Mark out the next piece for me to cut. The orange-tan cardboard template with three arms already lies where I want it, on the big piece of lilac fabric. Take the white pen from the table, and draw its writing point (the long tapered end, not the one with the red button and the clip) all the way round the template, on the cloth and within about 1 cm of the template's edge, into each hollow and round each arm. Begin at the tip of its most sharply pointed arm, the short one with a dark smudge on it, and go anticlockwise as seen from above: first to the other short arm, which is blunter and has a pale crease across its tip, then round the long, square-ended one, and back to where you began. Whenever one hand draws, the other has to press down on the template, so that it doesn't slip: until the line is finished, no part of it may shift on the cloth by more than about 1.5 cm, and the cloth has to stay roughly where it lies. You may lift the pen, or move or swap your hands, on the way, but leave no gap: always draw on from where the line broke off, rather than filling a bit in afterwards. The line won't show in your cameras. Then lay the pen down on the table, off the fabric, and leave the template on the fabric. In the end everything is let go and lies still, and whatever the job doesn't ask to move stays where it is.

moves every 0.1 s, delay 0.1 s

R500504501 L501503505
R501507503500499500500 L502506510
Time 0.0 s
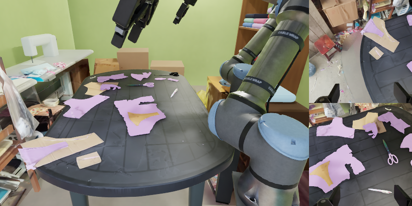C523 R533510538451586512525500597087 L487515361455588511526501597088

R501511504 L503509515
R502513505500498500500 L504511518
R502514506 L504512520
R502514506500497500500 L505512521
R501515506 L505512521
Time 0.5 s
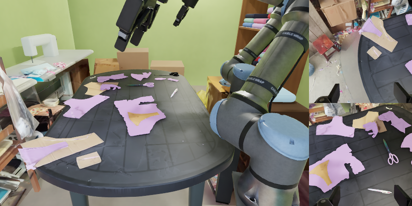C523 R533513539451586511523500597087 L488518366455588511525501597088

R501512505 L504510517
R501512505500497499500 L504510517500499501500
R501512505500495499500 L504510517
R501514506500494498500 L504511519500499502500
R501515506500493498500 L504511520
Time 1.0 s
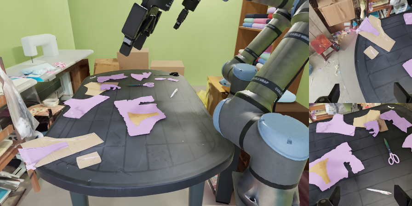C523 R533517541451587510520500598087 L489521371454588511525501597088

R501515506500492498500 L504512521501499502500
R501515506499492499500 L504512521
R502515506499492499500 L504512521
R501513505499494499500 L504510517
R501513505500494499500 L504510517500499501500
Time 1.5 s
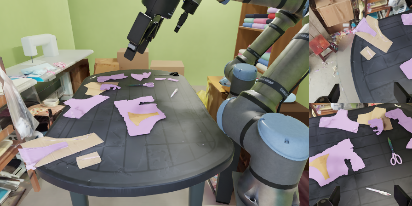C523 R534521542452587506512500599087 L490524377453587511524501597088

R501513505500494499500 L504510517
R501514505500493499500 L504511519500499502500
R501515505500492499500 L504512520
R502515506500492499500 L504512521
R502515506500492499500 L505512521501499502500
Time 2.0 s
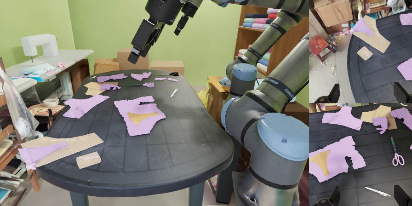C523 R534525544452588502505500600087 L491528383451587511523501597088

R502515506500492499500 L505512521
R501512505500494499500 L504510517
R501513505500494499500 L504510517
R501513505500494498500 L504510517500499502500
R501514505500493498500 L504511519
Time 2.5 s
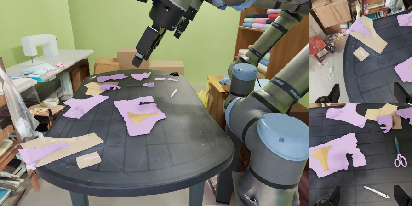C523 R535529545453588499498500600087 L493530388450586511523501597088

R501515506500492498500 L504512520
R502515506500492499500 L504513521500499502500
R502515506500492499500 L504513521
R502515506500492499500 L504513521
R501513505500494499500 L503510517
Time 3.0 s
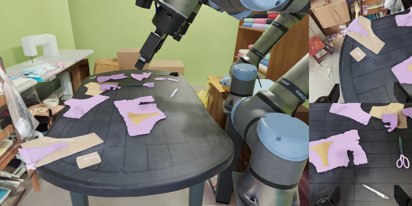C523 R535533547455589495489500599087 L494534394448585510522501598088

R501513505500494499500 L504510517501499501500
R501513505500493499500 L504511517
R501514505500493499500 L504512519501499502500
R502515506500492499500 L504512520
R502515506500492499500 L504513521
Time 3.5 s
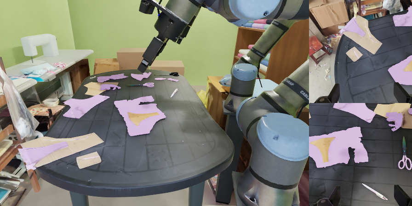C523 R535537549456590492482500598087 L495537400447584510521501598088

R502515506500492499500 L504513521500499501500
R502515506500492498500 L504513521500499501500
R501512505500494499500 L504510517
R501513505500494499500 L504510517500499501500
R501513505500494499500 L504510518
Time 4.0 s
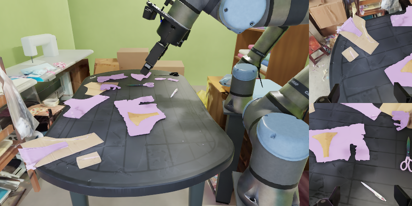C523 R536541550458590489475500597087 L496541405446584510520501598088

R501514505501493499500 L504511519501499502500
R502515505501493499500 L504512520
R502515506501492499500 L504513521
R502515506500492498500 L505513521500499502500
R502515506500492498500 L505513521
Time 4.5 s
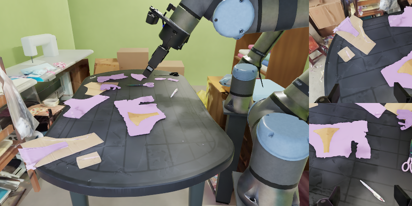C523 R536545552460591486467500595087 L498544411445583510519501598088

R501512505500494499500 L504511517
R501512505500494499500 L504511517500499501500
R501512505500493499500 L504511518
R501514505500493499500 L504511519501499501500
R502515506501492499500 L504512520
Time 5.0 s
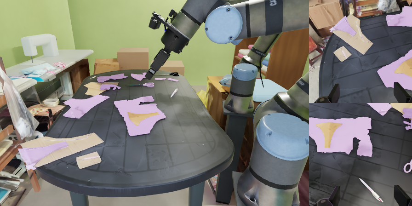C523 R537549553462591484461500592087 L499547417444582510518501598088

R502515506501492499500 L504512521501499502500
R502515506501492499500 L504513521
R502515506500492499500 L505513521
R502513505500494499500 L504510517
R502513505500494499500 L504510517500499501500
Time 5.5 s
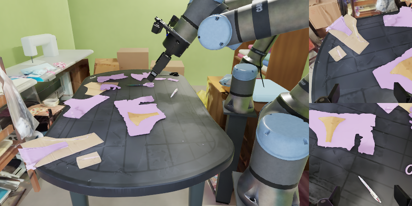C523 R537553555465592481453500588087 L500551423442581510517500599088

R502513505500494499500 L504510518
R502514505501493499500 L504511519500499502500
R501514506501492499500 L504512520
R501515506501492499500 L505512521
R502515506501492499500 L505513521500499502500
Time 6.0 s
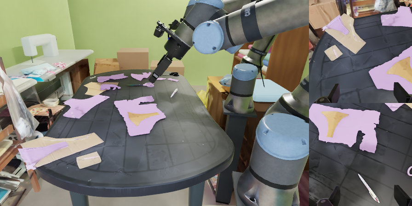C523 R538557557467592480447500585087 L501554428441580509516501599088

R502515506500492499500 L505513521
R502513505500494499500 L504511517
R502513505500494499500 L504511517500499501500
R501513505500494499500 L504510518501499501500
R501514505501493499500 L504511519
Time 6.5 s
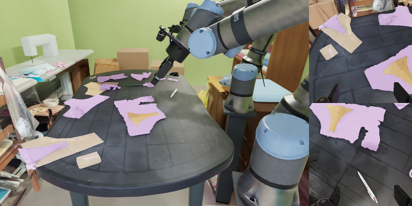C523 R538561558469593478441500581087 L503558434440579509515501599088

R501514506501492499500 L504511521501499502500
R502515506501492499500 L504511521
R502515506501492499500 L504511522
R502515506501492499500 L504511522500499502500
R502512505501494499500 L503509518
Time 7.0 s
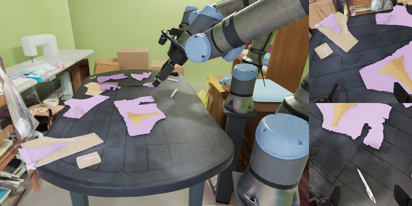C523 R539566560472593476435500576087 L504561440439579509514500599088

R502512505501494499500 L503509518
R502513506501494499500 L504509518500499502500
R502514506501493499500 L504510519
R502515506500493499500 L504511520
R502515506500492499500 L504511521501499502500
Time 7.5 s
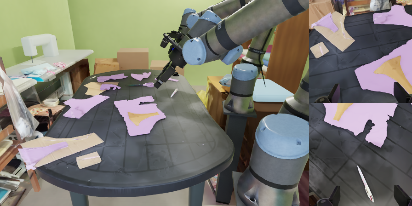C523 R539569561475594475430500571087 L505564445437578508514501599088

R501515506501492499500 L504512522
R501514507501492499500 L504512522
R501511506501494499500 L504509518
R501511506501494499500 L504509518500499502500
R501512506501494500500 L504509518
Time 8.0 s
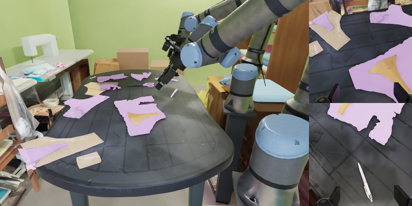C523 R540574563478594474424500565087 L506568451436577508513500599088

R501513506501493500500 L504510520
R501514507501492500500 L504511521500499502500
R501515507501492499500 L504512521
R502515507501492499500 L504512522501499502500
R502515507501492499500 L504512522
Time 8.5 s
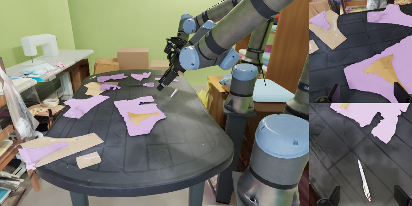C523 R540578565480594473419500559087 L508571456435576507512501599088

R501512506501494499500 L503509518
R501512506501494500500 L504509518501499501500
R501512506501494500500 L504510518
R501513506501493500500 L504511519500499502500
R501514506501492499500 L504511521
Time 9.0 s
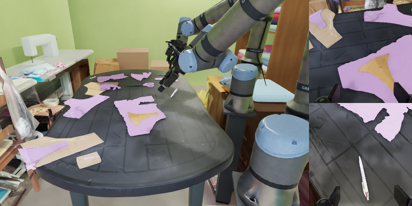C523 R540581566483595473416500554087 L509574462434575507511500599088

R502515506501492499500 L504512521
R502515506501492499500 L504512522500499502500
R501514507501492499500 L505512522
R501511506501494500500 L504509518
R501511506501494500500 L504509518501499501500
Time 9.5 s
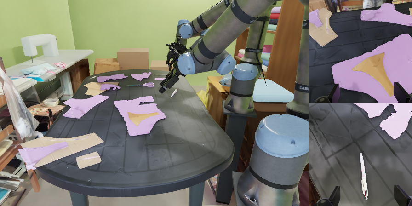C523 R541586568486595472411500546087 L510578468433574506510501599088

R501512506501495500500 L504510518
R501513506501494500500 L504511520501499502500
R501514507501494500500 L504511521
R502515507501494499500 L504512522
R502516507501494499500 L505512522
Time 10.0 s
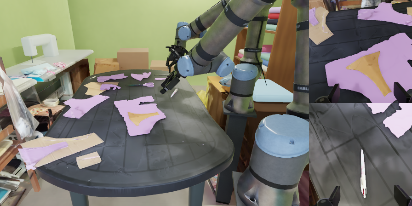C523 R541589570487595473409500541087 L511581473432573506509500600088

R502515506501495499500 L505512522
R502512505501496500500 L504510518
R501512505500497500500 L504509517
R502511505 L503509516
R502511505 L503509515
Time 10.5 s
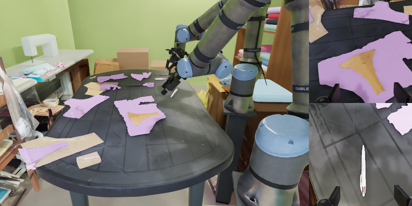C523 R542593571489596473407500537087 L513584479431572506509500600088

R502511504 L503509515
R501510504 L503508514
R501510503 L503507513
R501509503 L503507512
R501508503 L503506511
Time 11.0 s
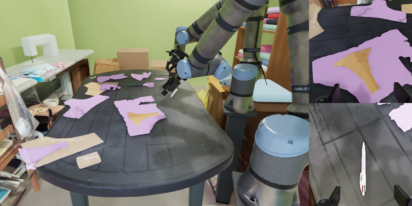C523 R542596573489596472407500536087 L513586483431572506509500600088

R501507503 L503506510
R501507503 L502505509
R501506502 L502505508
R501506502 L502504507
R501505502 L502504507
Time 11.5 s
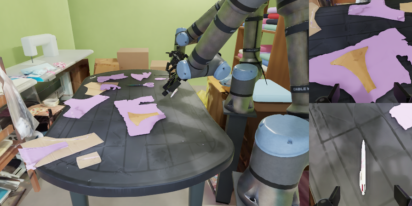C523 R542598573489596472407500536087 L514588486431572506509500600088

R501505502 L501504506
R501504501 L501504506
R501504501 L501503505
R501503501 L501503505
R501503501 L501502505
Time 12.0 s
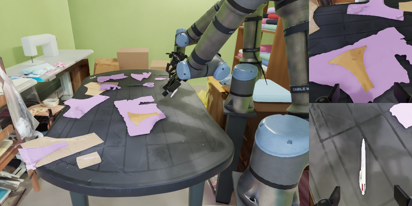C523 R542599574489596472407500536087 L514589487431572506509500600088

R501503501 L501502504
R501503501 L501502503
R501503501 L501502503
R501503501 L501502504
R501503501 L501502504
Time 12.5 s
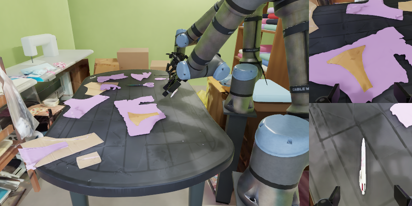C523 R542600574489596472407500536087 L515589488431572506509500600088

R500503501 L501502504
R500502501 L501502504
R500502501 L501503504
L501502503
L501502502
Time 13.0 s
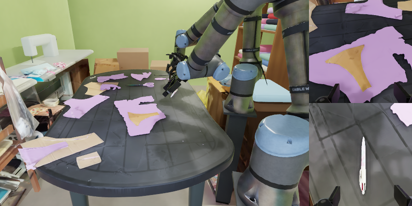C523 R542601574489596472407500536087 L515590489431572506509500600088

hold
hold
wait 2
R499504496500500500469
R498508492500501500469
R496512488500501500469
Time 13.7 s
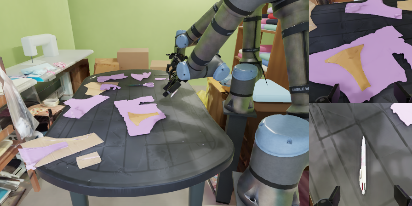C523 R543601574489596472407500536087 L515590489431572506509500600088

R495515485
R494516483500501500481
R494516483
R494516483
R494515484
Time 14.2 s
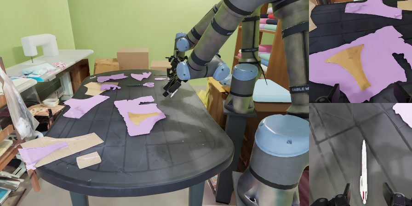C523 R541606570489596473407500537056 L515590489431572506509500600088

R495514486
R496510489
R497510491500501500476
R497510492500501500476
R497510493500501500476
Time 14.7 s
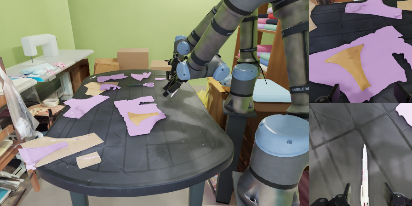C523 R540609567489596473407500538056 L515590489431572506509500600088

R497510493
R497509494500500500487
R498509494
R498508495
R498506496
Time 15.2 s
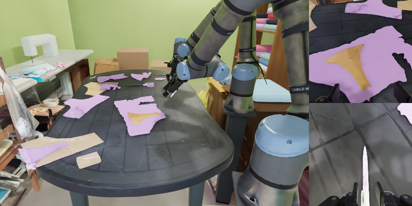C523 R539612565489596473408500538032 L515590489431572506509500600088

R499506497500500500495
R499505497500500500495
R499506498500500500495
R499505498
R499505499
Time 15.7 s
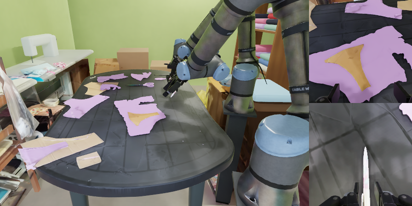C523 R539614564489596473408500538027 L515590489431572506509500600088

R499505499
R499505499
R499505499
R500504499
R500504499
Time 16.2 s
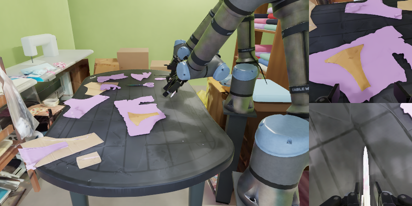C523 R539615564489596473408500538027 L515590489431572506509500600088

R500504499
R499504499
R499504499
R499504499
R499504499
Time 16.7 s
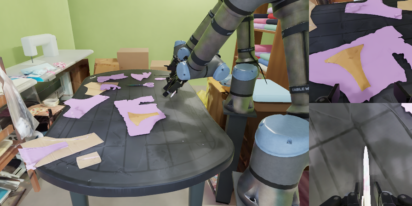C523 R539616564489596473408500538027 L515590489431572506509500600088

R499503500
R500502500
hold
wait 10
R500502499500500500493
R500503499500500500493
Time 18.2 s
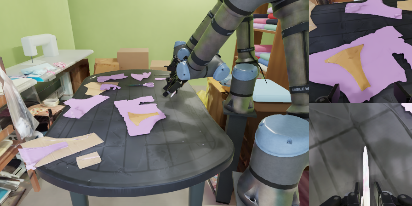C523 R539617564489596473408500538027 L515590489431572506509500600088

R500503499500500500472
R501503499500500499472
R502501499500500499477
R503501499499500499479
R502499499499500499490
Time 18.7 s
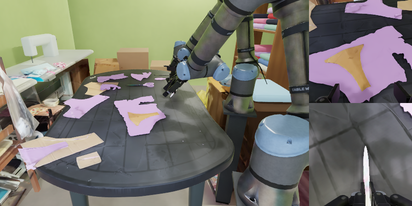C523 R538617564488596473408499538010 L515590489431572506509500600088

R501496499500500499490
R500496500500500500490
R499496500
R498497500
R498498500
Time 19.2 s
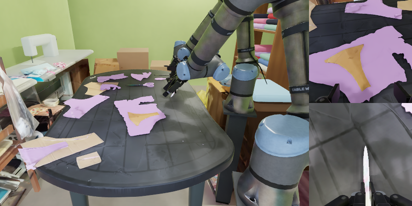C523 R539616564489596473408500538010 L515590489431572506509500600088

R498498500
R498493500
R498488500
R499483500
R499479500
R500479500
R500484500
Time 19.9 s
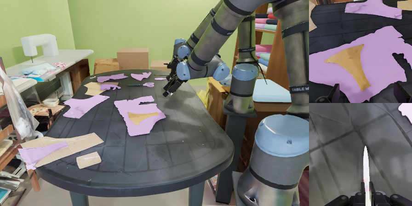C523 R539612564489596473408500538010 L515590489431572506509500600088

R500489500
R500494500
R499497500
hold
hold
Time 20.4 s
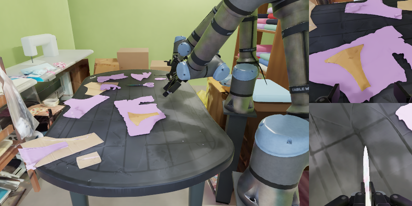C523 R539609564489596473408500538010 L515590489431572506509500600088

hold
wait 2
R495502496 L499501500500499501493
R491502492 L498503500500499502493
R487502489 L497505500500499502493
R484502487 L496507501500500503490
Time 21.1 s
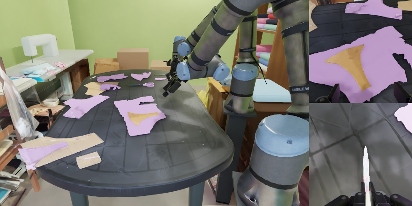C523 R537609563488596473408499538010 L515591489431572506509500600084

R482502486 L496508501
R481501485 L496508501500500503500
R481501485 L496509500
R481501485 L496509500500500503500
R485501488 L497507500
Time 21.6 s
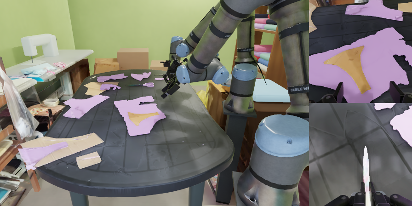C523 R532609559488596473408500538010 L513593490429570506508500600077

R485501488 L497507500500500502478
R485501488 L497507500500500502478
R483501487 L497508500500500502478
R482501486 L496508500
R481501486 L496508500500500502493
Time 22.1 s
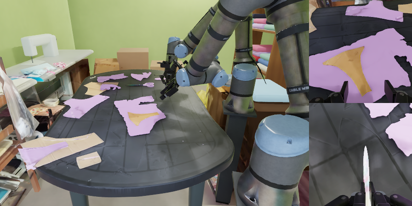C523 R527610555488596473408500538010 L512595490427568506508500600055

R481501485 L496509500500500502500
R481502485 L496509500500500503500
R481502485 L495509500
R485501489 L496507500
R487500489501502499490 L497507500500500502495
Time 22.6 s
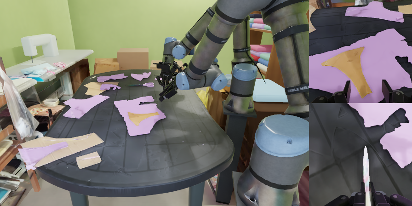C523 R521610550488596473408500538010 L511597490425566506508500600055

R489500488502505498490 L497506500500500502495
R491498486504511497490 L497507500500500502488
R493497483507517496490 L496507500500500502488
R496496484507517496490 L497507500500500502493
R496495482508519495490 L497507500499500502486
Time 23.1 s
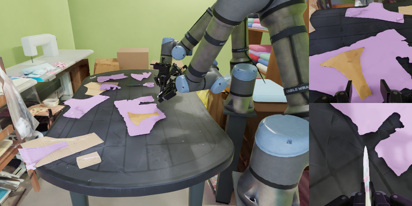C523 R518610546489597478412500547010 L510599490424565506508499600044

R496494481508520495490 L497507500499500502492
R497495482508520495490 L497507500499500502493
R496495481508520495490 L497506500500501502486
R496495481508521494490 L497506501500501502493
R496495480507520494490 L497506501500501502493
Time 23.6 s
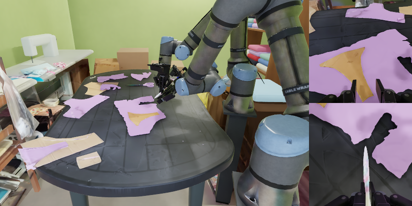C523 R516608541490599488423500564010 L509600490423563506508500600036

R495495480507521493490 L497507500500500502486
R495495479507521493490 L497507500500500502492
R493494479507521493490 L497507500500500502493
R494495484505516494490 L497505500500500501493
R494495484505515494490 L497505500500500501493
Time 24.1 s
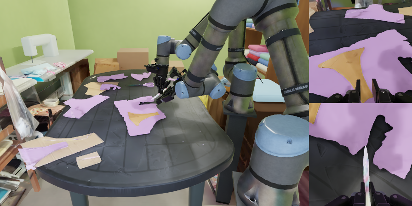C523 R515607534496600496439500579010 L509602490422562507508500600022

R494495484504515494490 L497505500500500501493
R493495482505517493490 L497506500500500502493
R494496485504514494490 L497505500
R493496484504515494490 L497505500500500502492
R492496483503516494490 L497505500500500502493
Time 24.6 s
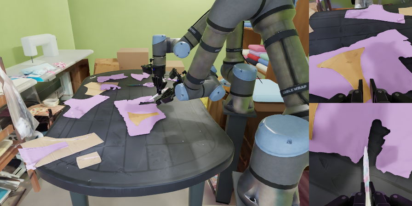C523 R512605529502600501452500588010 L508604490421561507508500600015

R491496482503517493490 L497505501500500502493
R493497484503515494490 L498504501
R492497483503515493490 L498505501500500501493
R491497483503515493490 L498505501500500501493
R490497482503516492490 L498505501500500501493
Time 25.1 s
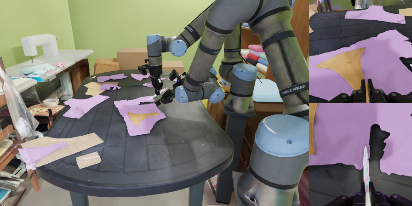C523 R510604524509600503467500594010 L507605490420559507508500600008

R491497484502515493490 L498505500
R490497483502515493490 L498505500
R490497482502516492490 L497505500500500502500
R489497481502517492490 L497505500
R489497483501515493490 L497505500
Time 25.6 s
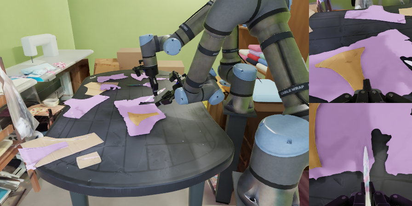C523 R507603519517598503482500598010 L507606490419559507508500600001

R489497483501515493490 L498505500
R488497483501516492490 L498505501500500502499
R487497482500516492490 L498505501
R488497484500515492490 L498505501
R487497484500516492490 L498505501
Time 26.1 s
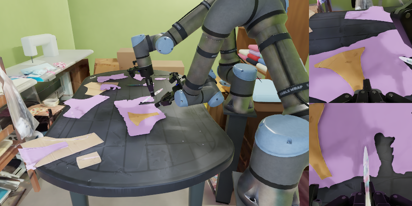C523 R503602514525597500499500600010 L506608490418557507508500600001

R487497484500516492490 L499505501
R486497483500516492490 L499505500500500501499
R486497484500515493490 L499505500
R486497484499515493490 L499505500
R485497484499516493490 L499505500
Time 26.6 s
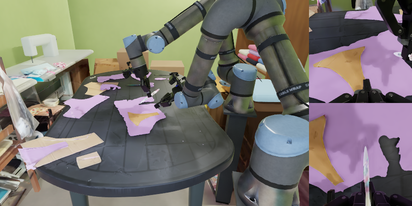C523 R499601509532595495515500599010 L506609490418557507508500600001

R484497484498517492490 L499506501
R485498486498516493490 L499505501
R485498486498516492490 L498506501
R484498486498516492490 L498506500
R483498485498517492490 L498506500
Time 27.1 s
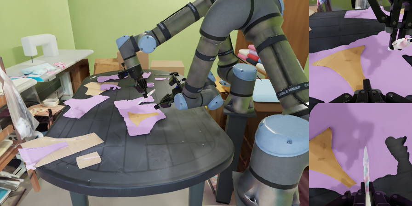C523 R494600504537592487531500595010 L506611490418556507508500600001

R485498487498515493490 L499505500
R484498487497516493490 L499505500
R483498487497516493490 L499506500
R482498487496517493490 L499506500
R484499488497515493490 L499506500
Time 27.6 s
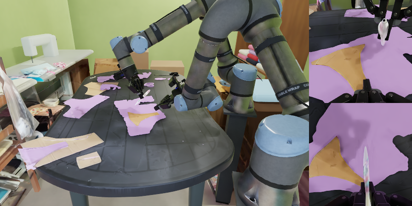C523 R489600500541589479545500589010 L505612490418556507508500600001

R483499489496516493490 L499506500
R483499489496516493490 L499506500
R482499489496517493490 L499506500
R483499490496515494490 L499505500
R484499490496513495490 L499505500
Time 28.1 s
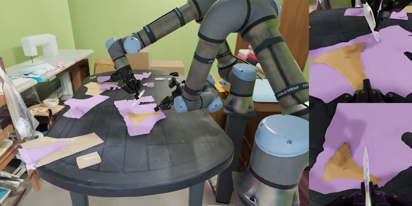C523 R483599496543584467561500580010 L505614490418556507508500600001

R485500491497511496490 L499505501
R486500492497510496490 L499505501
R487501492498509497490 L499505501
R490501494498507497490 L499505500
R491502495499505498490 L499505500
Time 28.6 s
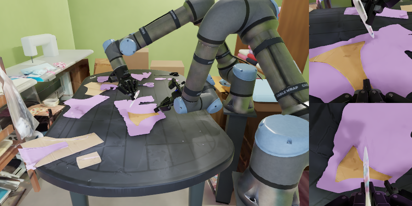C523 R479599493542582461568500573010 L505615490418556507508500600001

R492502495499503499490 L499505500
R492502495 L499504500
R493502495 L499504500
R493502495 L500504500
R494502495 L500504500
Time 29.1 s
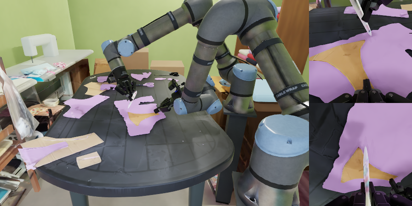C523 R476599491541581458571500571010 L505616490418556507508500600001

R494503496 L500504500
R495502496 L500503500
R496502497 L499503501
R496502497 L499502501
R497502497 L499502501
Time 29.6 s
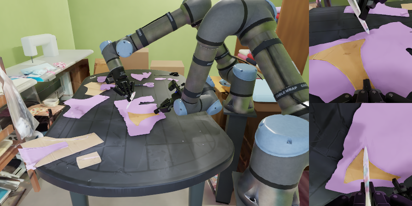C523 R475600490541581458571501571010 L505617490418556507508500600001

R497502498 L500502500
R497502498 L500502500
R497502498 L500503500
R497502498 L500503500
R497501498 L500502500
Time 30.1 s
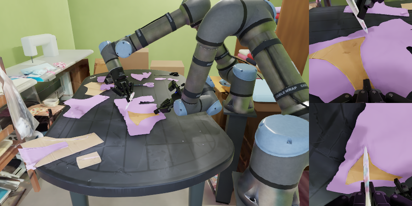C523 R474600489541581458571501571010 L505617490418556507508500600001

R497501498 L500502500
R497501497 L500502500
R497502497 L500502500
R498502498 L500502500
R499502498 L500502500
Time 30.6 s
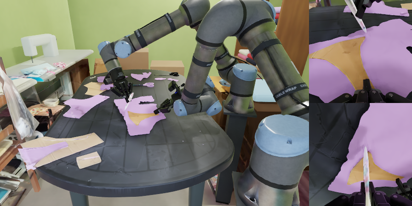C523 R473600488541581458571501571010 L505618490417556507508500600001

R500501499 L500502499
L500502499
L500502499
L500502499
L500502499
L500502499
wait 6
R501501499 L500502499
R502503498 L500502499
R504504497 L500502499
R505504496 L500502499
R505504496 L500503499
R504503496 L500503499
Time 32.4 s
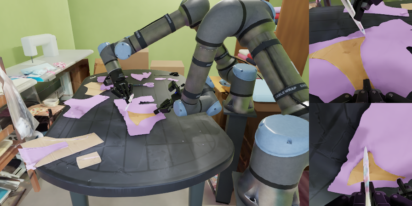C523 R473602487542581459571500571010 L505618491417556507508500600001

R504502496 L500503499
R504502496 L501503499
R504501497 L501502499
R503501497 L501502499
R503501497 L501502499
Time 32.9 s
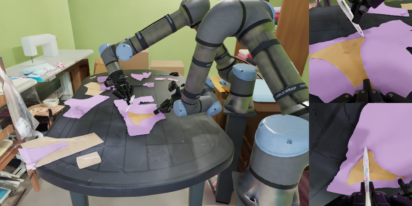C523 R475603486542581458571500571010 L505618491417556507508500600001

R503501497 L501503499
R503501497 L501503499
R503501498 L501503499
R503501498 L501503499
R503501498 L501503499
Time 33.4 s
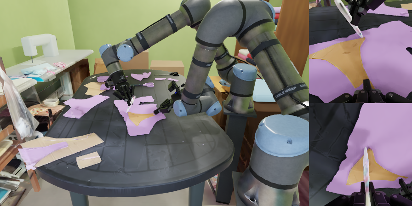C523 R475604486542581458571500571010 L505618491417556507508500600001

R503501498 L501503499
R503501498 L501503499
R503501498 L501503499
R502500498 L501503499
L501503499
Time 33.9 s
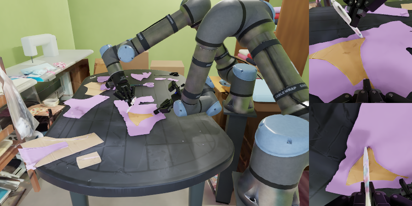C523 R476604485541581458571500571010 L505618491417556507508500600001

L501503499
L501503499
L501503499
L501503499
L501503499
L501503499
L501503499
L501503499
L501503499
L501503499
L501503499
R502500495 L501503499
R503500489 L501503499
R504499486 L501503499
R505500482 L501503499
R506500480 L501503499
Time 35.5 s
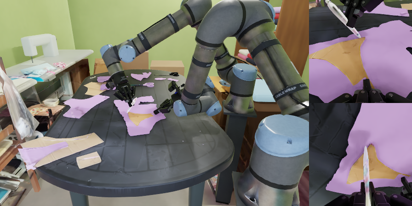C523 R477604482541581458571500571010 L505618491417556507508500600001

R506501481 L501503499
R506501480 L501503499
R506501479 L501503499
R506501480 L501503499
R506501479 L501503499
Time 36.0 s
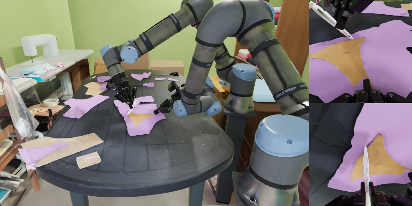C523 R479604477541581458571500571010 L505618491417556507508500600001

R506501478 L501503499
R506501479 L501503499
R506501478 L501503499
R506502478 L501503499
R506501479 L501503499
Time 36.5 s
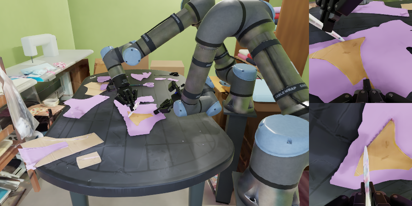C523 R480604471541581458571500571010 L505618491417556507508500600001

R507502479 L501503499
R508502478 L501503499
R507501481 L501503499
R509501481 L501503499
R510501481 L501503499
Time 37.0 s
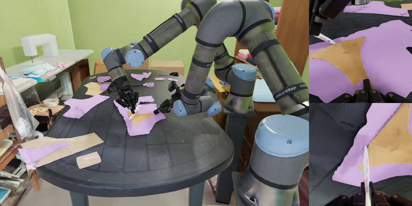C523 R482605464541581458571500571010 L505618491417556507508500600001

R510501484 L501503499
R510501483 L501503499
R511502483 L501503499
R510502483 L501503499
R511502482 L501503499
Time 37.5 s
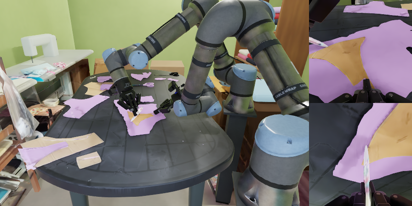C523 R485605459541581458571500571010 L505618491417556507508500600001

R512502481 L501503499
R511501482 L501503499
R512501481 L501503499
R512501481 L501503499
R512501482 L501503499
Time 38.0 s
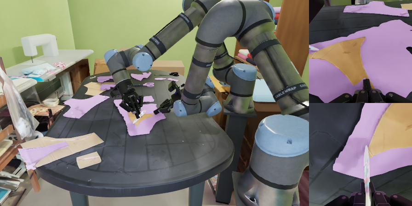C523 R489606453541581459571500571010 L505618491417556507508500600001

R512502481 L501503499
R512502481 L501503499
R511502483 L501503499
R511501485 L501503499
R510501488 L501503499
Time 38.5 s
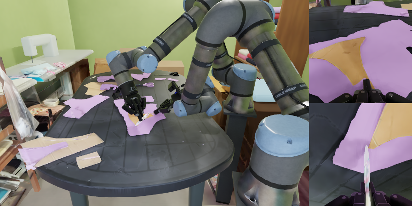C523 R492606448541581458571500571010 L505618491417556507508500600001

R510501492 L501503499
R510501495 L501503499
R511501499 L501503499
R513501502 L501503499
R513501505 L501503499
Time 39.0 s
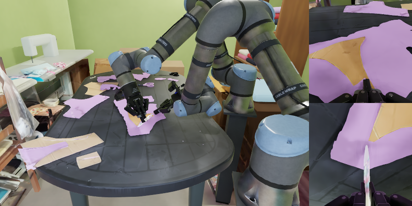C523 R495606446541581458571500571010 L505618491417556507508500600001

R512502507 L501503499
R509501509 L501503499
R507501511 L501503499
R505501516 L501503499
R504501520 L501503499
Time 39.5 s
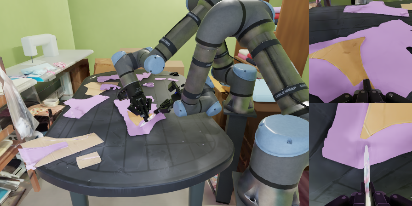C523 R498607448541581458571500571010 L505618491417556507508500600001

R503501518 L501503499
R503502520 L501503499
R504502520 L501503499
R504502518 L501503499
R505502520 L501503499
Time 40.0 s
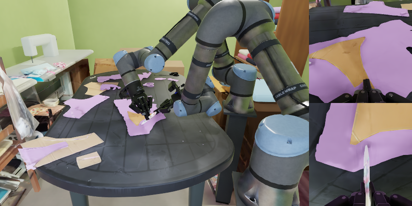C523 R499607454541581458571501571010 L505618491417556507508500600001

R506502521 L501503499
R506502518 L501503499
R508502516 L501503499
R510502515 L501503499
R512502515 L501503499
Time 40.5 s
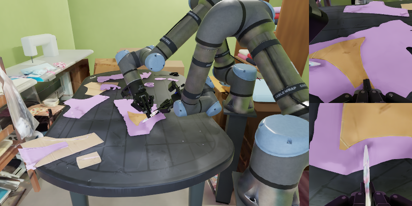C523 R501607458541581458571501571010 L505618491417556507508500600001

R513502516 L501503499
R512502515 L501503499
R512502515 L501503499
R511502514 L501503499
R510501513 L501503499
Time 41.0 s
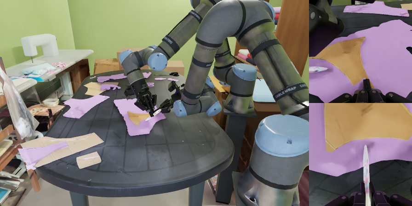C523 R505608463541581458571500571010 L505618491417556507508500600001

R509501512 L501503499
R507502509 L501503499
R506502506 L501503499
R504502504 L501503499
R502501502 L501503499
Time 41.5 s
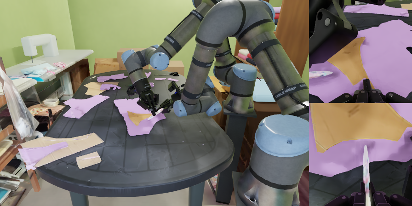C523 R507608465541581458571500571010 L505618491417556507508500600001

R501498502 L501502499
R501496501 L501502499
R500494501 L501501499
R500493501
R497490503 L501495499
R495486505 L501489499
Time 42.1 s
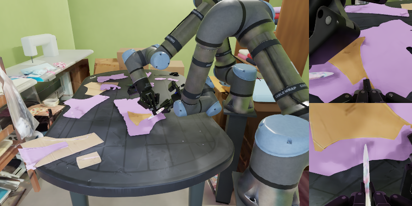C523 R508607466542581459571500571010 L505618491417556507508500600001

R493483506 L501483499
R493486505 L501484499
R495490504 L500487500
R496494502 L500492500
R498497501 L500495500
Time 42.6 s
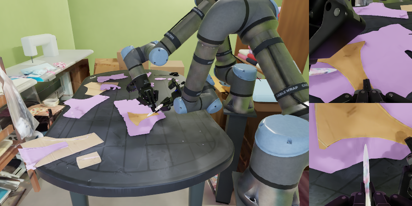C523 R506603467542581459571500571010 L505615490418556507508500600001

R498498501 L500497500
R499499501 L500497500
R499499501 L500498499
hold
hold
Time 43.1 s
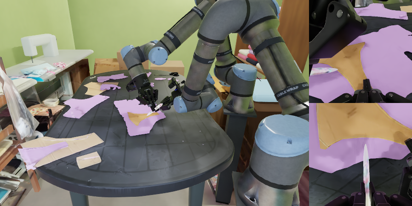C523 R506603467541581458571500571010 L505614490418556507508500600001

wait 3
R496498502499498499490 L499500495
R491497504498495498490 L497499489
R487496506497493496490 L496498484
R485496508497492496490 L495497480
R484495509497491495490 L494497478
R483495510497491495490 L494497477
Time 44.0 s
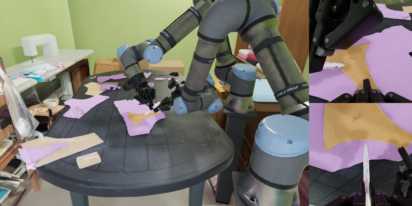C523 R503601469545579459567500574010 L504613487418556507508500600001

R485496509497493496490 L495497480
R486496508497493496490 L495497480500504501499
R488497508497492496490 L494497481500507501499
R488497507497492495490 L493497480500510500499
R488497508497491495490 L492497479500512500499
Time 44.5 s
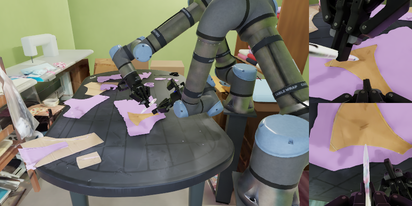C523 R498599471552576461560500580010 L502613480418556510512500599001

R490497506497493496490 L494498483500511500499
R492498506497493496490 L493498484500517500499
R493498505497493496490 L492498485500522500499
R494499505498492495490 L491498485500527500499
R495499505498492495490 L489497485500531501499
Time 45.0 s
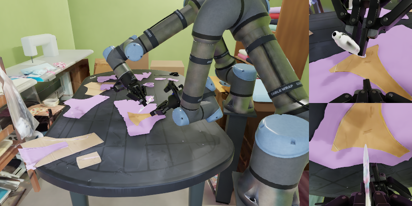C523 R495598473558573463554500584010 L500612475420557521526500597001

R497499504498492495490 L488497486501533501499
R498499504498492495490 L487497486501534501499
R500500503498492495490 L486498488500535501499
R501500503497491495490 L485498488500535501499
R503501502497491495490 L484499490500535501499
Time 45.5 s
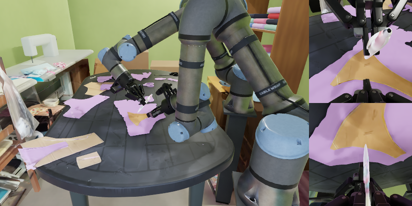C523 R494597475565568466546500589010 L495612471434556549560500580001

R504501501498491495490 L483499491500535501499
R506502500498491495490 L483499492501535501499
R507502499498492495490 L482499493501534500499
R509503499498492495490 L482500493501534500499
R510503498498492495490 L483500493501532500499
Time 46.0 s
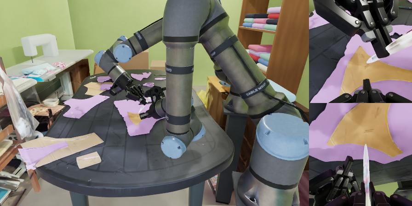C523 R496597475571564471538500593010 L490612468456557570585500553001

R509503499499493496490 L485499495501526500499
R509503498499494496490 L487500495501524500499
R508503498499494496490 L487501496501522500499
R508503498499495496490 L488502496501522500499
R507503498499496497490 L490502497501517500499
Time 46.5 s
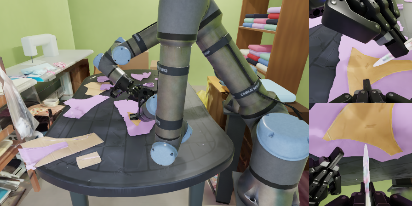C523 R498597475575561474532500595010 L486612467475557579595500531001

R507503498499496497490 L492503497501514500499
R507503498500497498490 L493504498501511501499
R507503498500497498490 L494506498500509501499
R507503497500497498490 L494506499500508500499
R508504498500497498490 L495507499500507500499
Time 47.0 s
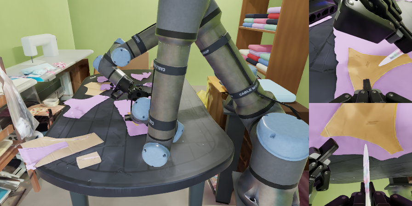C523 R500598474577559477528500596010 L484614466487556582599500515001

R508504498500497498490 L495507499500507500499
R507504498500498498490 L496505499500506500499
R506503498 L497506499500504500499
R506503498 L498506500
R506503498 L499506500
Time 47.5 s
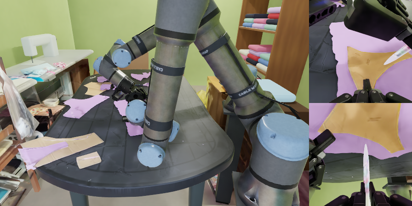C523 R502598474578558479526500596010 L483615466492556583600500509001

R505503497 L500506500
R505503497 L500506500
R504502497 L500506500
R504502497 L499505500
R504501498 L499505500
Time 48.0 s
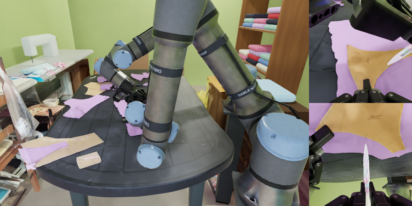C523 R503599474579558479526500597010 L483617466492556583600500509001

R504501498 L499505500
R504501498 L500506500
R504501497 L500506500
R504502497 L500507500
R505502497 L500507500
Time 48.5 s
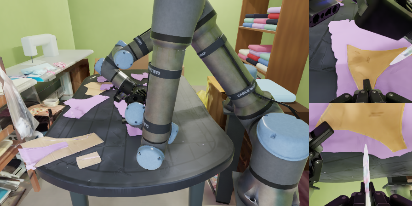C523 R504599473579558479526500597010 L483617466492555583600500509001

R504501498 L500507499
R503501498 L500507499
R502501498 L500507499
R502500498 L500507499
R501500499 L500506499
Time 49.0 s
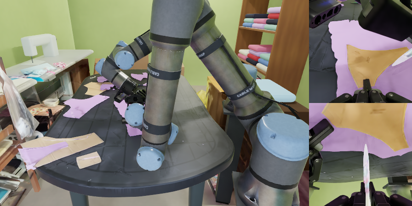C523 R505599473579558479526500597010 L483618466492555583600501509001

L500506499
L500506499
L500506499
L500506499
L500506499
L500506499
L500506499
L500506499
L500506499
R502506500 L500506499
R504512500 L500505499
R506517500 L500504499
R507520500 L500504499
R506519500 L501504499
R506517500 L501504499
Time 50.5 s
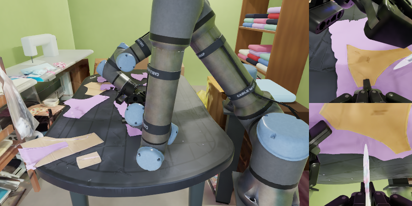C523 R506603473579558479526500597010 L483618466492555583600501509001

R505513500 L501504499
R504510499 L501504499
R508507503 L500504499
R512505506 L500504499
R514504509 L500504499
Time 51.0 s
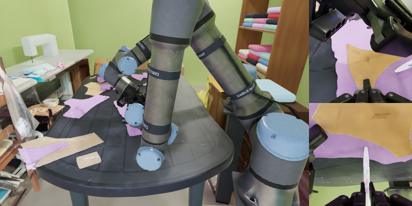C523 R508605473579558479526500596010 L482618466492555583600501509001

R517502512 L501504499
R518501515 L501504499
R516501513 L501504499
R517501513 L501504499
R518501512 L500504499
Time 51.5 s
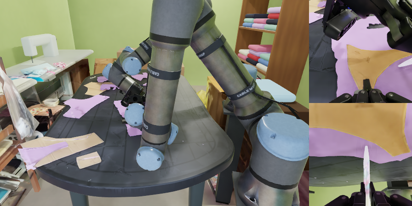C523 R513606476579558479526500597010 L482617466492555583600501509001

R514501510 L500504499
R515501510 L500504499
R516501511 L501504499
R515501510 L501504499
R518501510 L501504499
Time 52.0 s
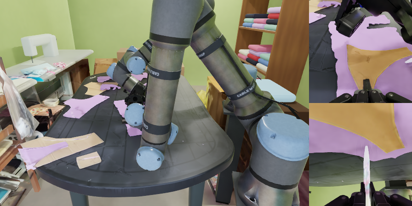C523 R517606479579558479526500597010 L482617466492555583600501509001

R519501510 L501504499
R518502509 L500504499
R519502509 L500504499
R520502510 L500504499
R519501509 L501504499
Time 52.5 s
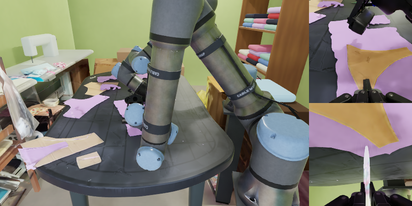C523 R523606481579558479526500597010 L482617466492555583600501509001

R517501509 L501504499
R515501509 L501504499
R511501509 L501504499
R508501509 L501504499
R505503510 L501504499
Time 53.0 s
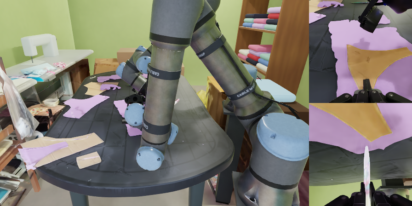C523 R527607484579558479526500597010 L482617466492555583600501509001

R501505511 L501504499
R497505514 L500504499
R493504517 L500504499
R492504518 L501504499
R492503518 L501504499
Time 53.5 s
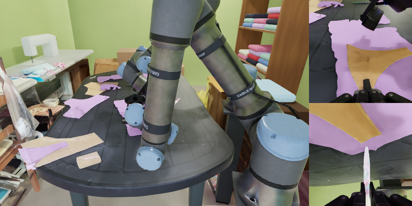C523 R527607487579558479526500597010 L482617466492555583600501509001

R494503518 L501504499
R495502518 L501504499
R495502515 L501504499
R494502512 L501504499
R491502509 L501504499
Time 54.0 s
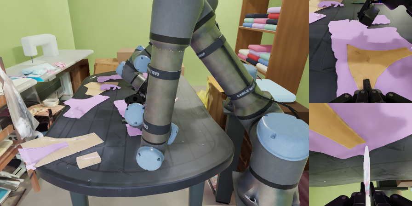C523 R525607492579558479526500597010 L482617466492555583600501509001

R488502506 L501504499
R486502503 L501504499
R484503500 L501504499
R482503497 L501504499
R480503494 L501504499
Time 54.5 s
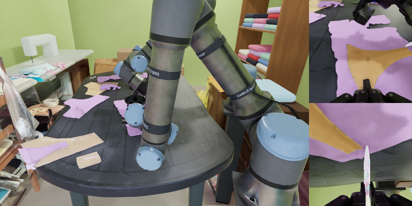C523 R522607493579558479526500597010 L482617466492555583600501509001

R483503494 L501504499
R482502493 L501504499
R481503492 L501504499
R482502492 L501504499
R481503492 L501504499
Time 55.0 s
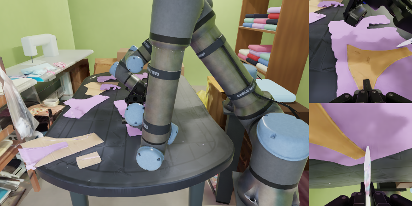C523 R517608491579558479526500597010 L482617466492555583600501509001

R480503492 L501504499
R482503494 L501504499
R480503494 L501504499
R479503495 L501504499
R483502496 L501504499
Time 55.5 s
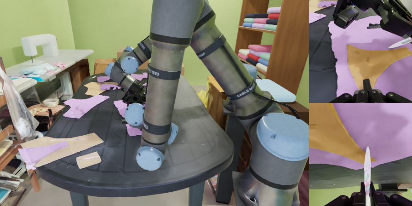C523 R510608489579558479526500597010 L482617466492555583600501509001

R482502497 L501504499
R481502497 L501504499
R482503497 L501504499
R481503498 L500504499
R479503498 L501504499
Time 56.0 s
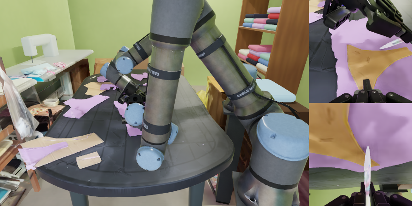C523 R505608488579558479526500597010 L482617466492555583600501509001

R481503499 L501504499
R480503500 L501504499
R479503501 L501504499
R481503502 L501504499
R480503502 L501504499
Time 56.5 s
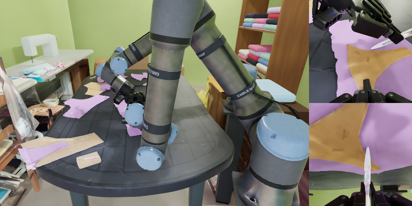C523 R499608488579558479526500597010 L482617466492555583600501509001

R481503503 L501504499
R480503505 L501504499
R480503507 L501504499
R480503510 L501504499
R479504512 L501504499
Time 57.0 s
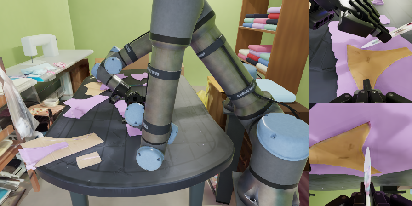C523 R493608489579558479526500597010 L482617466492555583600501509001

R482504511 L501504499
R482504511 L501504499
R483503510 L501504499
R483503508 L501504499
R483503506 L501504499
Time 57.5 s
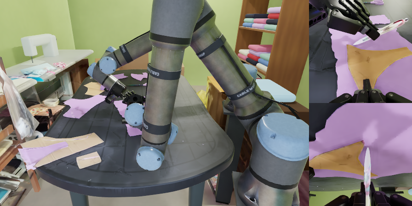C523 R487609492579558479526500597010 L482617466492555583600501509001

R484503503 L501504499
R486504500 L501504499
R489504497 L501504499
R492504495 L501504499
R496503492 L501504499
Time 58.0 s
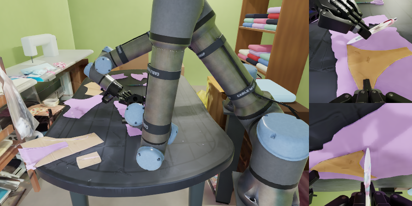C523 R483609492579558479526500597010 L482617466492555583600501509001

R499502489 L501504499
R500501490 L501504499
R501501492 L501504499
R502502493 L501504499
R502502494 L501504499
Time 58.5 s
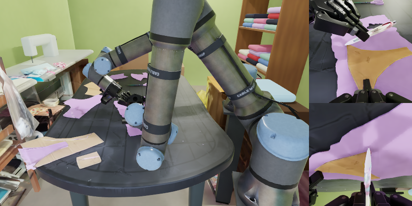C523 R483609490579558479526500597010 L482617466492555583600501509001

R502501496 L501504499
R500498498 L501503499
R499495499 L501503499
R498494500 L501502499
R497493500 L501502499
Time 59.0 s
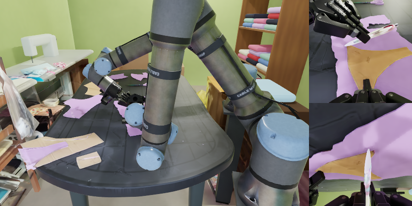C523 R483609489579558479526500597010 L482617466492555583600501509001

R495489501 L501496499
R494486501 L500491499
R493484502 L500485499
R494487502 L500486500
R496491502 L500489500
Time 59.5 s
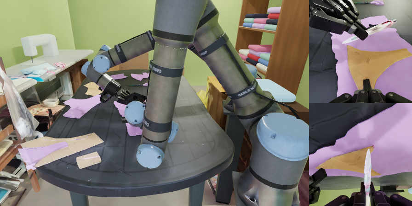C523 R482605489579558479526500597010 L483615466493556583600500509001

R498495502 L500494500
R499497501 L500497500
hold
hold
hold
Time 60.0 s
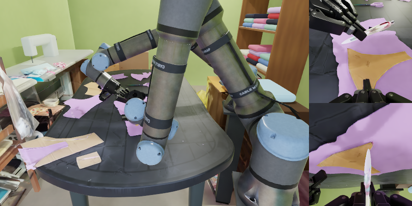C523 R481604489579558479526500597010 L483613466493556583600500509001

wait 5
R503501505500496501490 L500499500
R507501510500493502490 L500498500
R511502514500491504490 L500497500
R514502517501489504490 L500496500
R513502515501490504490 L500496499
R513502516501489504490 L500496499
R514502517501489504490 L500496499
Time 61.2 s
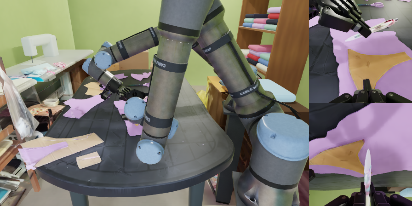C523 R484604494578561487517500599010 L483613466493556582600500509001

R515503518500488505490 L500495499
R515503519500487505490 L500495499
R514502516500489504490 L500496499
R514502516500489504490 L500496499
R514502517500489504490 L500496499
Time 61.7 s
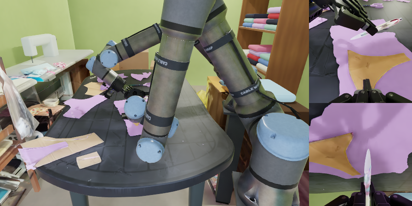C523 R488604500576565496505500600010 L483611465493556582600500509001

R514502518500488504490 L500495499
R515502519500487505490 L500495499
R513502516500489504490 L500495499
R514502516500489504490 L500495499500500500514
R514502517500489504490 L500495499500500500510
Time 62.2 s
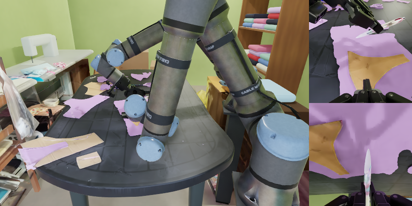C523 R492605505573568504494500600010 L483610465493556582600500509001

R515503518500488505490 L500495499500500500510
R515503518499488505490 L500495499500500500509
R514503516499489504490 L500496499
R514502516499489504490 L500496499500500500508
R514502517499488504490 L499496499500500500508
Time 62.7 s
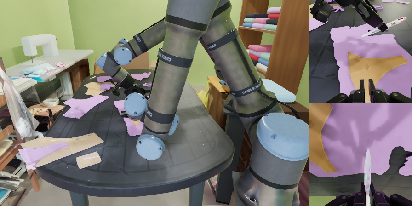C523 R497605510568572513481500598010 L483609465493556582600500509011

R515502518499488504490 L499496499500500500509
R515502519499487505490 L499495499500500500508
R513502517499489504490 L499496499
R514502517499489504490 L500495499501500500509
R514502517499489504490 L500495498501500500509
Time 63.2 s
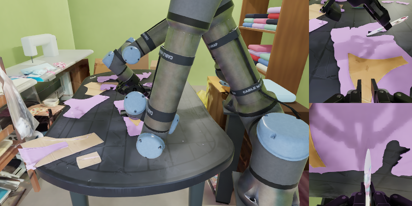C523 R501606516563575520469500595010 L483608465493556582600500509019

R515503517498488504490 L500495498501500500509
R515503518498488504490 L500495499500500500509
R514503516498489504490 L500496499
R514502516498489504490 L500496499500500500509
R514502517498489504490 L500496499500500500509
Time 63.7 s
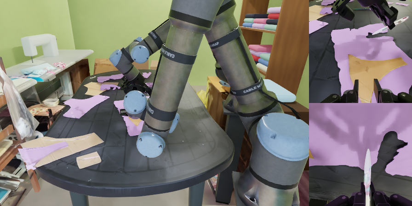C523 R505606521557578526458500591010 L483606465493556583600500509029

R515502518498488504490 L500496499500500500509
R515502519498488504490 L500495499500500500508
R514502517498489504490 L499496499
R514503517498489504490 L499495499500500500509
R514503517498489504490 L499496499500500500509
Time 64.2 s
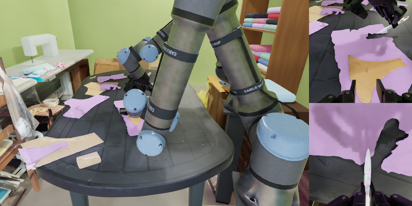C523 R509606526550581530448500585010 L483605465493556583600500509037

R515503518497488504490 L500495499500500500509
R515503519497488503490 L500495499500500500509
R514502517497489503490 L500495499
R514502518497489503490 L500496499500499500509
R514502518497489503490 L500496498500499500509
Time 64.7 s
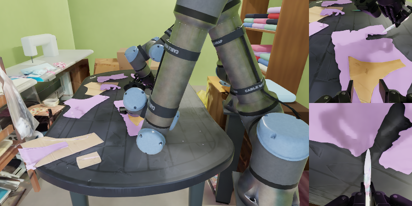C523 R513607532543584534438500578010 L483604465493556583600500509046

R515503519497488503490 L499496498500499500509
R515503519497488503490 L499495498500500500508
R514503517498489503490 L499496499
R514503517497489503490 L499496499500500500509
R515503518497489503490 L500495499500500500509
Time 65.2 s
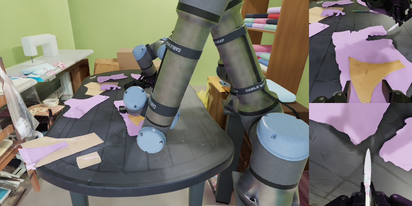C523 R516607536536586535430500571010 L483603464493556582600500509055

R515503518497488503490 L499495499500500500509
R516503519496488503490 L499495499500500500509
R514502517497489503490 L499495499
R515502517497489502490 L499495499500500500509
R515503518497489502490 L499495499500500501509
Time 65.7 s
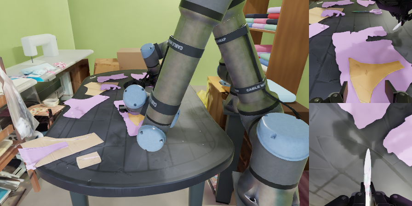C523 R521608542528589536421500561010 L483602464493556582600499509064

R515503518496488502490 L499495499500500501509
R515503519496488502490 L499495499501500501508
R514503517496489502490 L500496499
R514503518497490502490 L500496499500500500515
R515504518497491502490 L500495499500500500515
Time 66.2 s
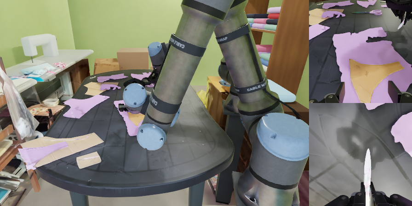C523 R525609548522591536414500551010 L483600464493556583600500509073

R515504518497492502490 L500495499500500500515
R516504519497492501490 L500495499500500500515
R516504519497493501490 L500496498
R516504519497493501490 L499496498
R516504519497493501490 L500496498
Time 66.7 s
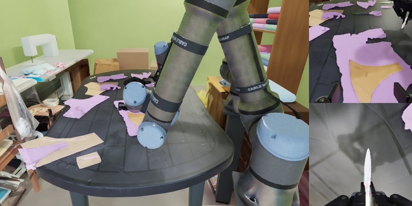C523 R529609553517592535411500545010 L483599464493556583600500509088

R515504518498493501490 L500495499
R515505517498494501490 L500495499
R514506516499496500490 L500495499
R513506515 L500496499
R511506514 L500497499
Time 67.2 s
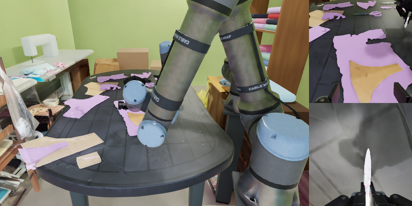C523 R534611559514593534408500539010 L483598464493556582600500509088

R510506512 L500497499
R509506511 L500497499
R509506509 L500497499
R508506509 L500498499
R508506508 L500498500
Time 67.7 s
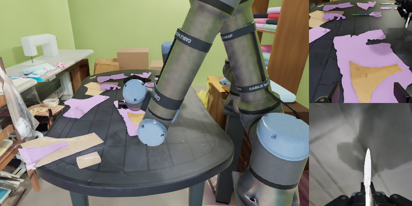C523 R536612562514593534408500538010 L483597463493556583600500509088

R507505507
R507506506 L499499500
R506505505 L499499500
R505506504 L499499500
R505505504
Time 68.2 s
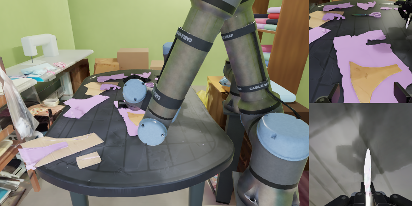C523 R538613564514593534408500538010 L483596463493556583600500509088

R504505504 L499498500
R504505503
R503505502
R503505501
R502506501
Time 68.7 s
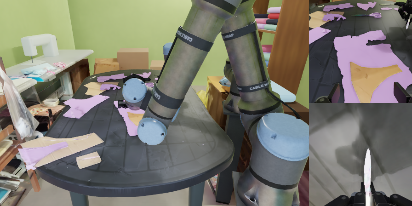C523 R538614565514593534408500538010 L483596463493556583600500509088

R502506500
R502506500
R502506500
R502506500
R502506500
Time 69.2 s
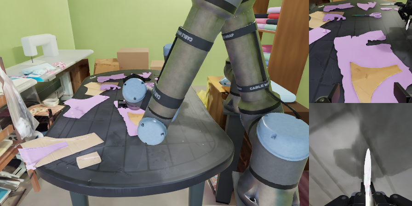C523 R538615565514593534408500538010 L483596463493556583600500509088

R502506500
R502505500
R501504500
R501503500
R501503500
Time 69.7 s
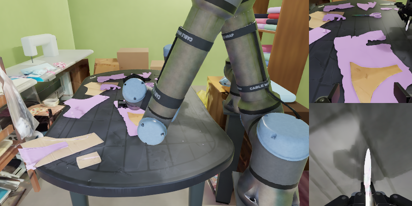C523 R538616565514593534408500538010 L483596463493556583600500509088

R501502500
R501502500
hold
hold
hold
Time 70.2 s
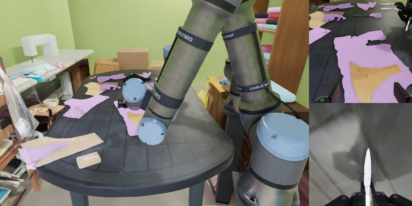C523 R539616565514593534408500538010 L483596463493556583600500509088

R500500500500500500514
R500500500500500500513
R500500500500500500513
R500499500500500500513
R500499500500500500508
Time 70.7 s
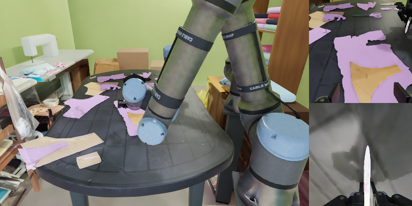C523 R539617565514593534408500538023 L483596463493556583600500509088

hold
hold
hold
hold
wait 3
R500494500500500500517
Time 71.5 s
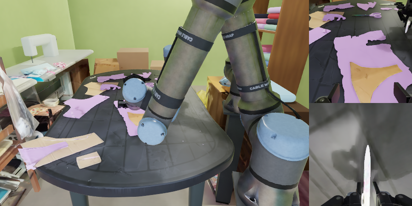C523 R539616565514593534408500538022 L483596463493556583600500509088

R500488500500500500517
R500483500500500500540
R500479500500500500540
R500477500500500500540
R500476500500500500540
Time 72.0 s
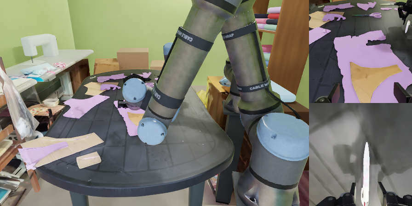C523 R539612565514593534408500538050 L483596463493556583600500509088

R500476500500500500537
R501476500500500500525
R501476500500500500518
R501480500500500500510
R500486500
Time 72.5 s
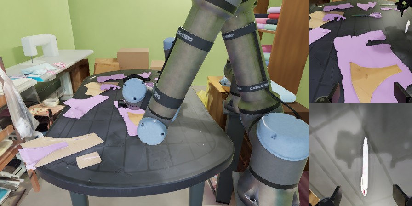C523 R539605565514593534408500538086 L483596463493556583600500509088

R500492500
R500496500
hold
hold
hold
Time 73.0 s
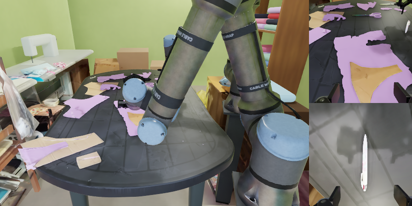C523 R539603565514593534408500538087 L483596463493556583600500509088

hold
hold
hold
hold
hold
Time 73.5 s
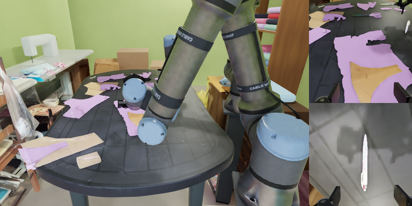C523 R539603565514593534408500538087 L483596463493556583600500509088

hold
hold
hold
hold
hold
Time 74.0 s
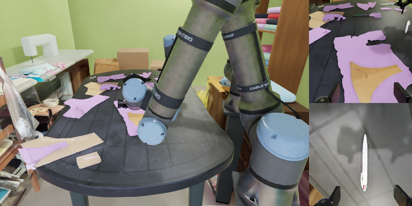C523 R539603565514593534408500538087 L483596463493556583600500509088

hold
hold
hold
hold
hold
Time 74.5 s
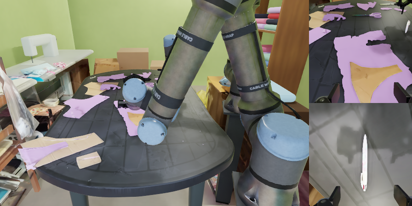C523 R539603565514593534408500538087 L483596463493556583600500509088

done
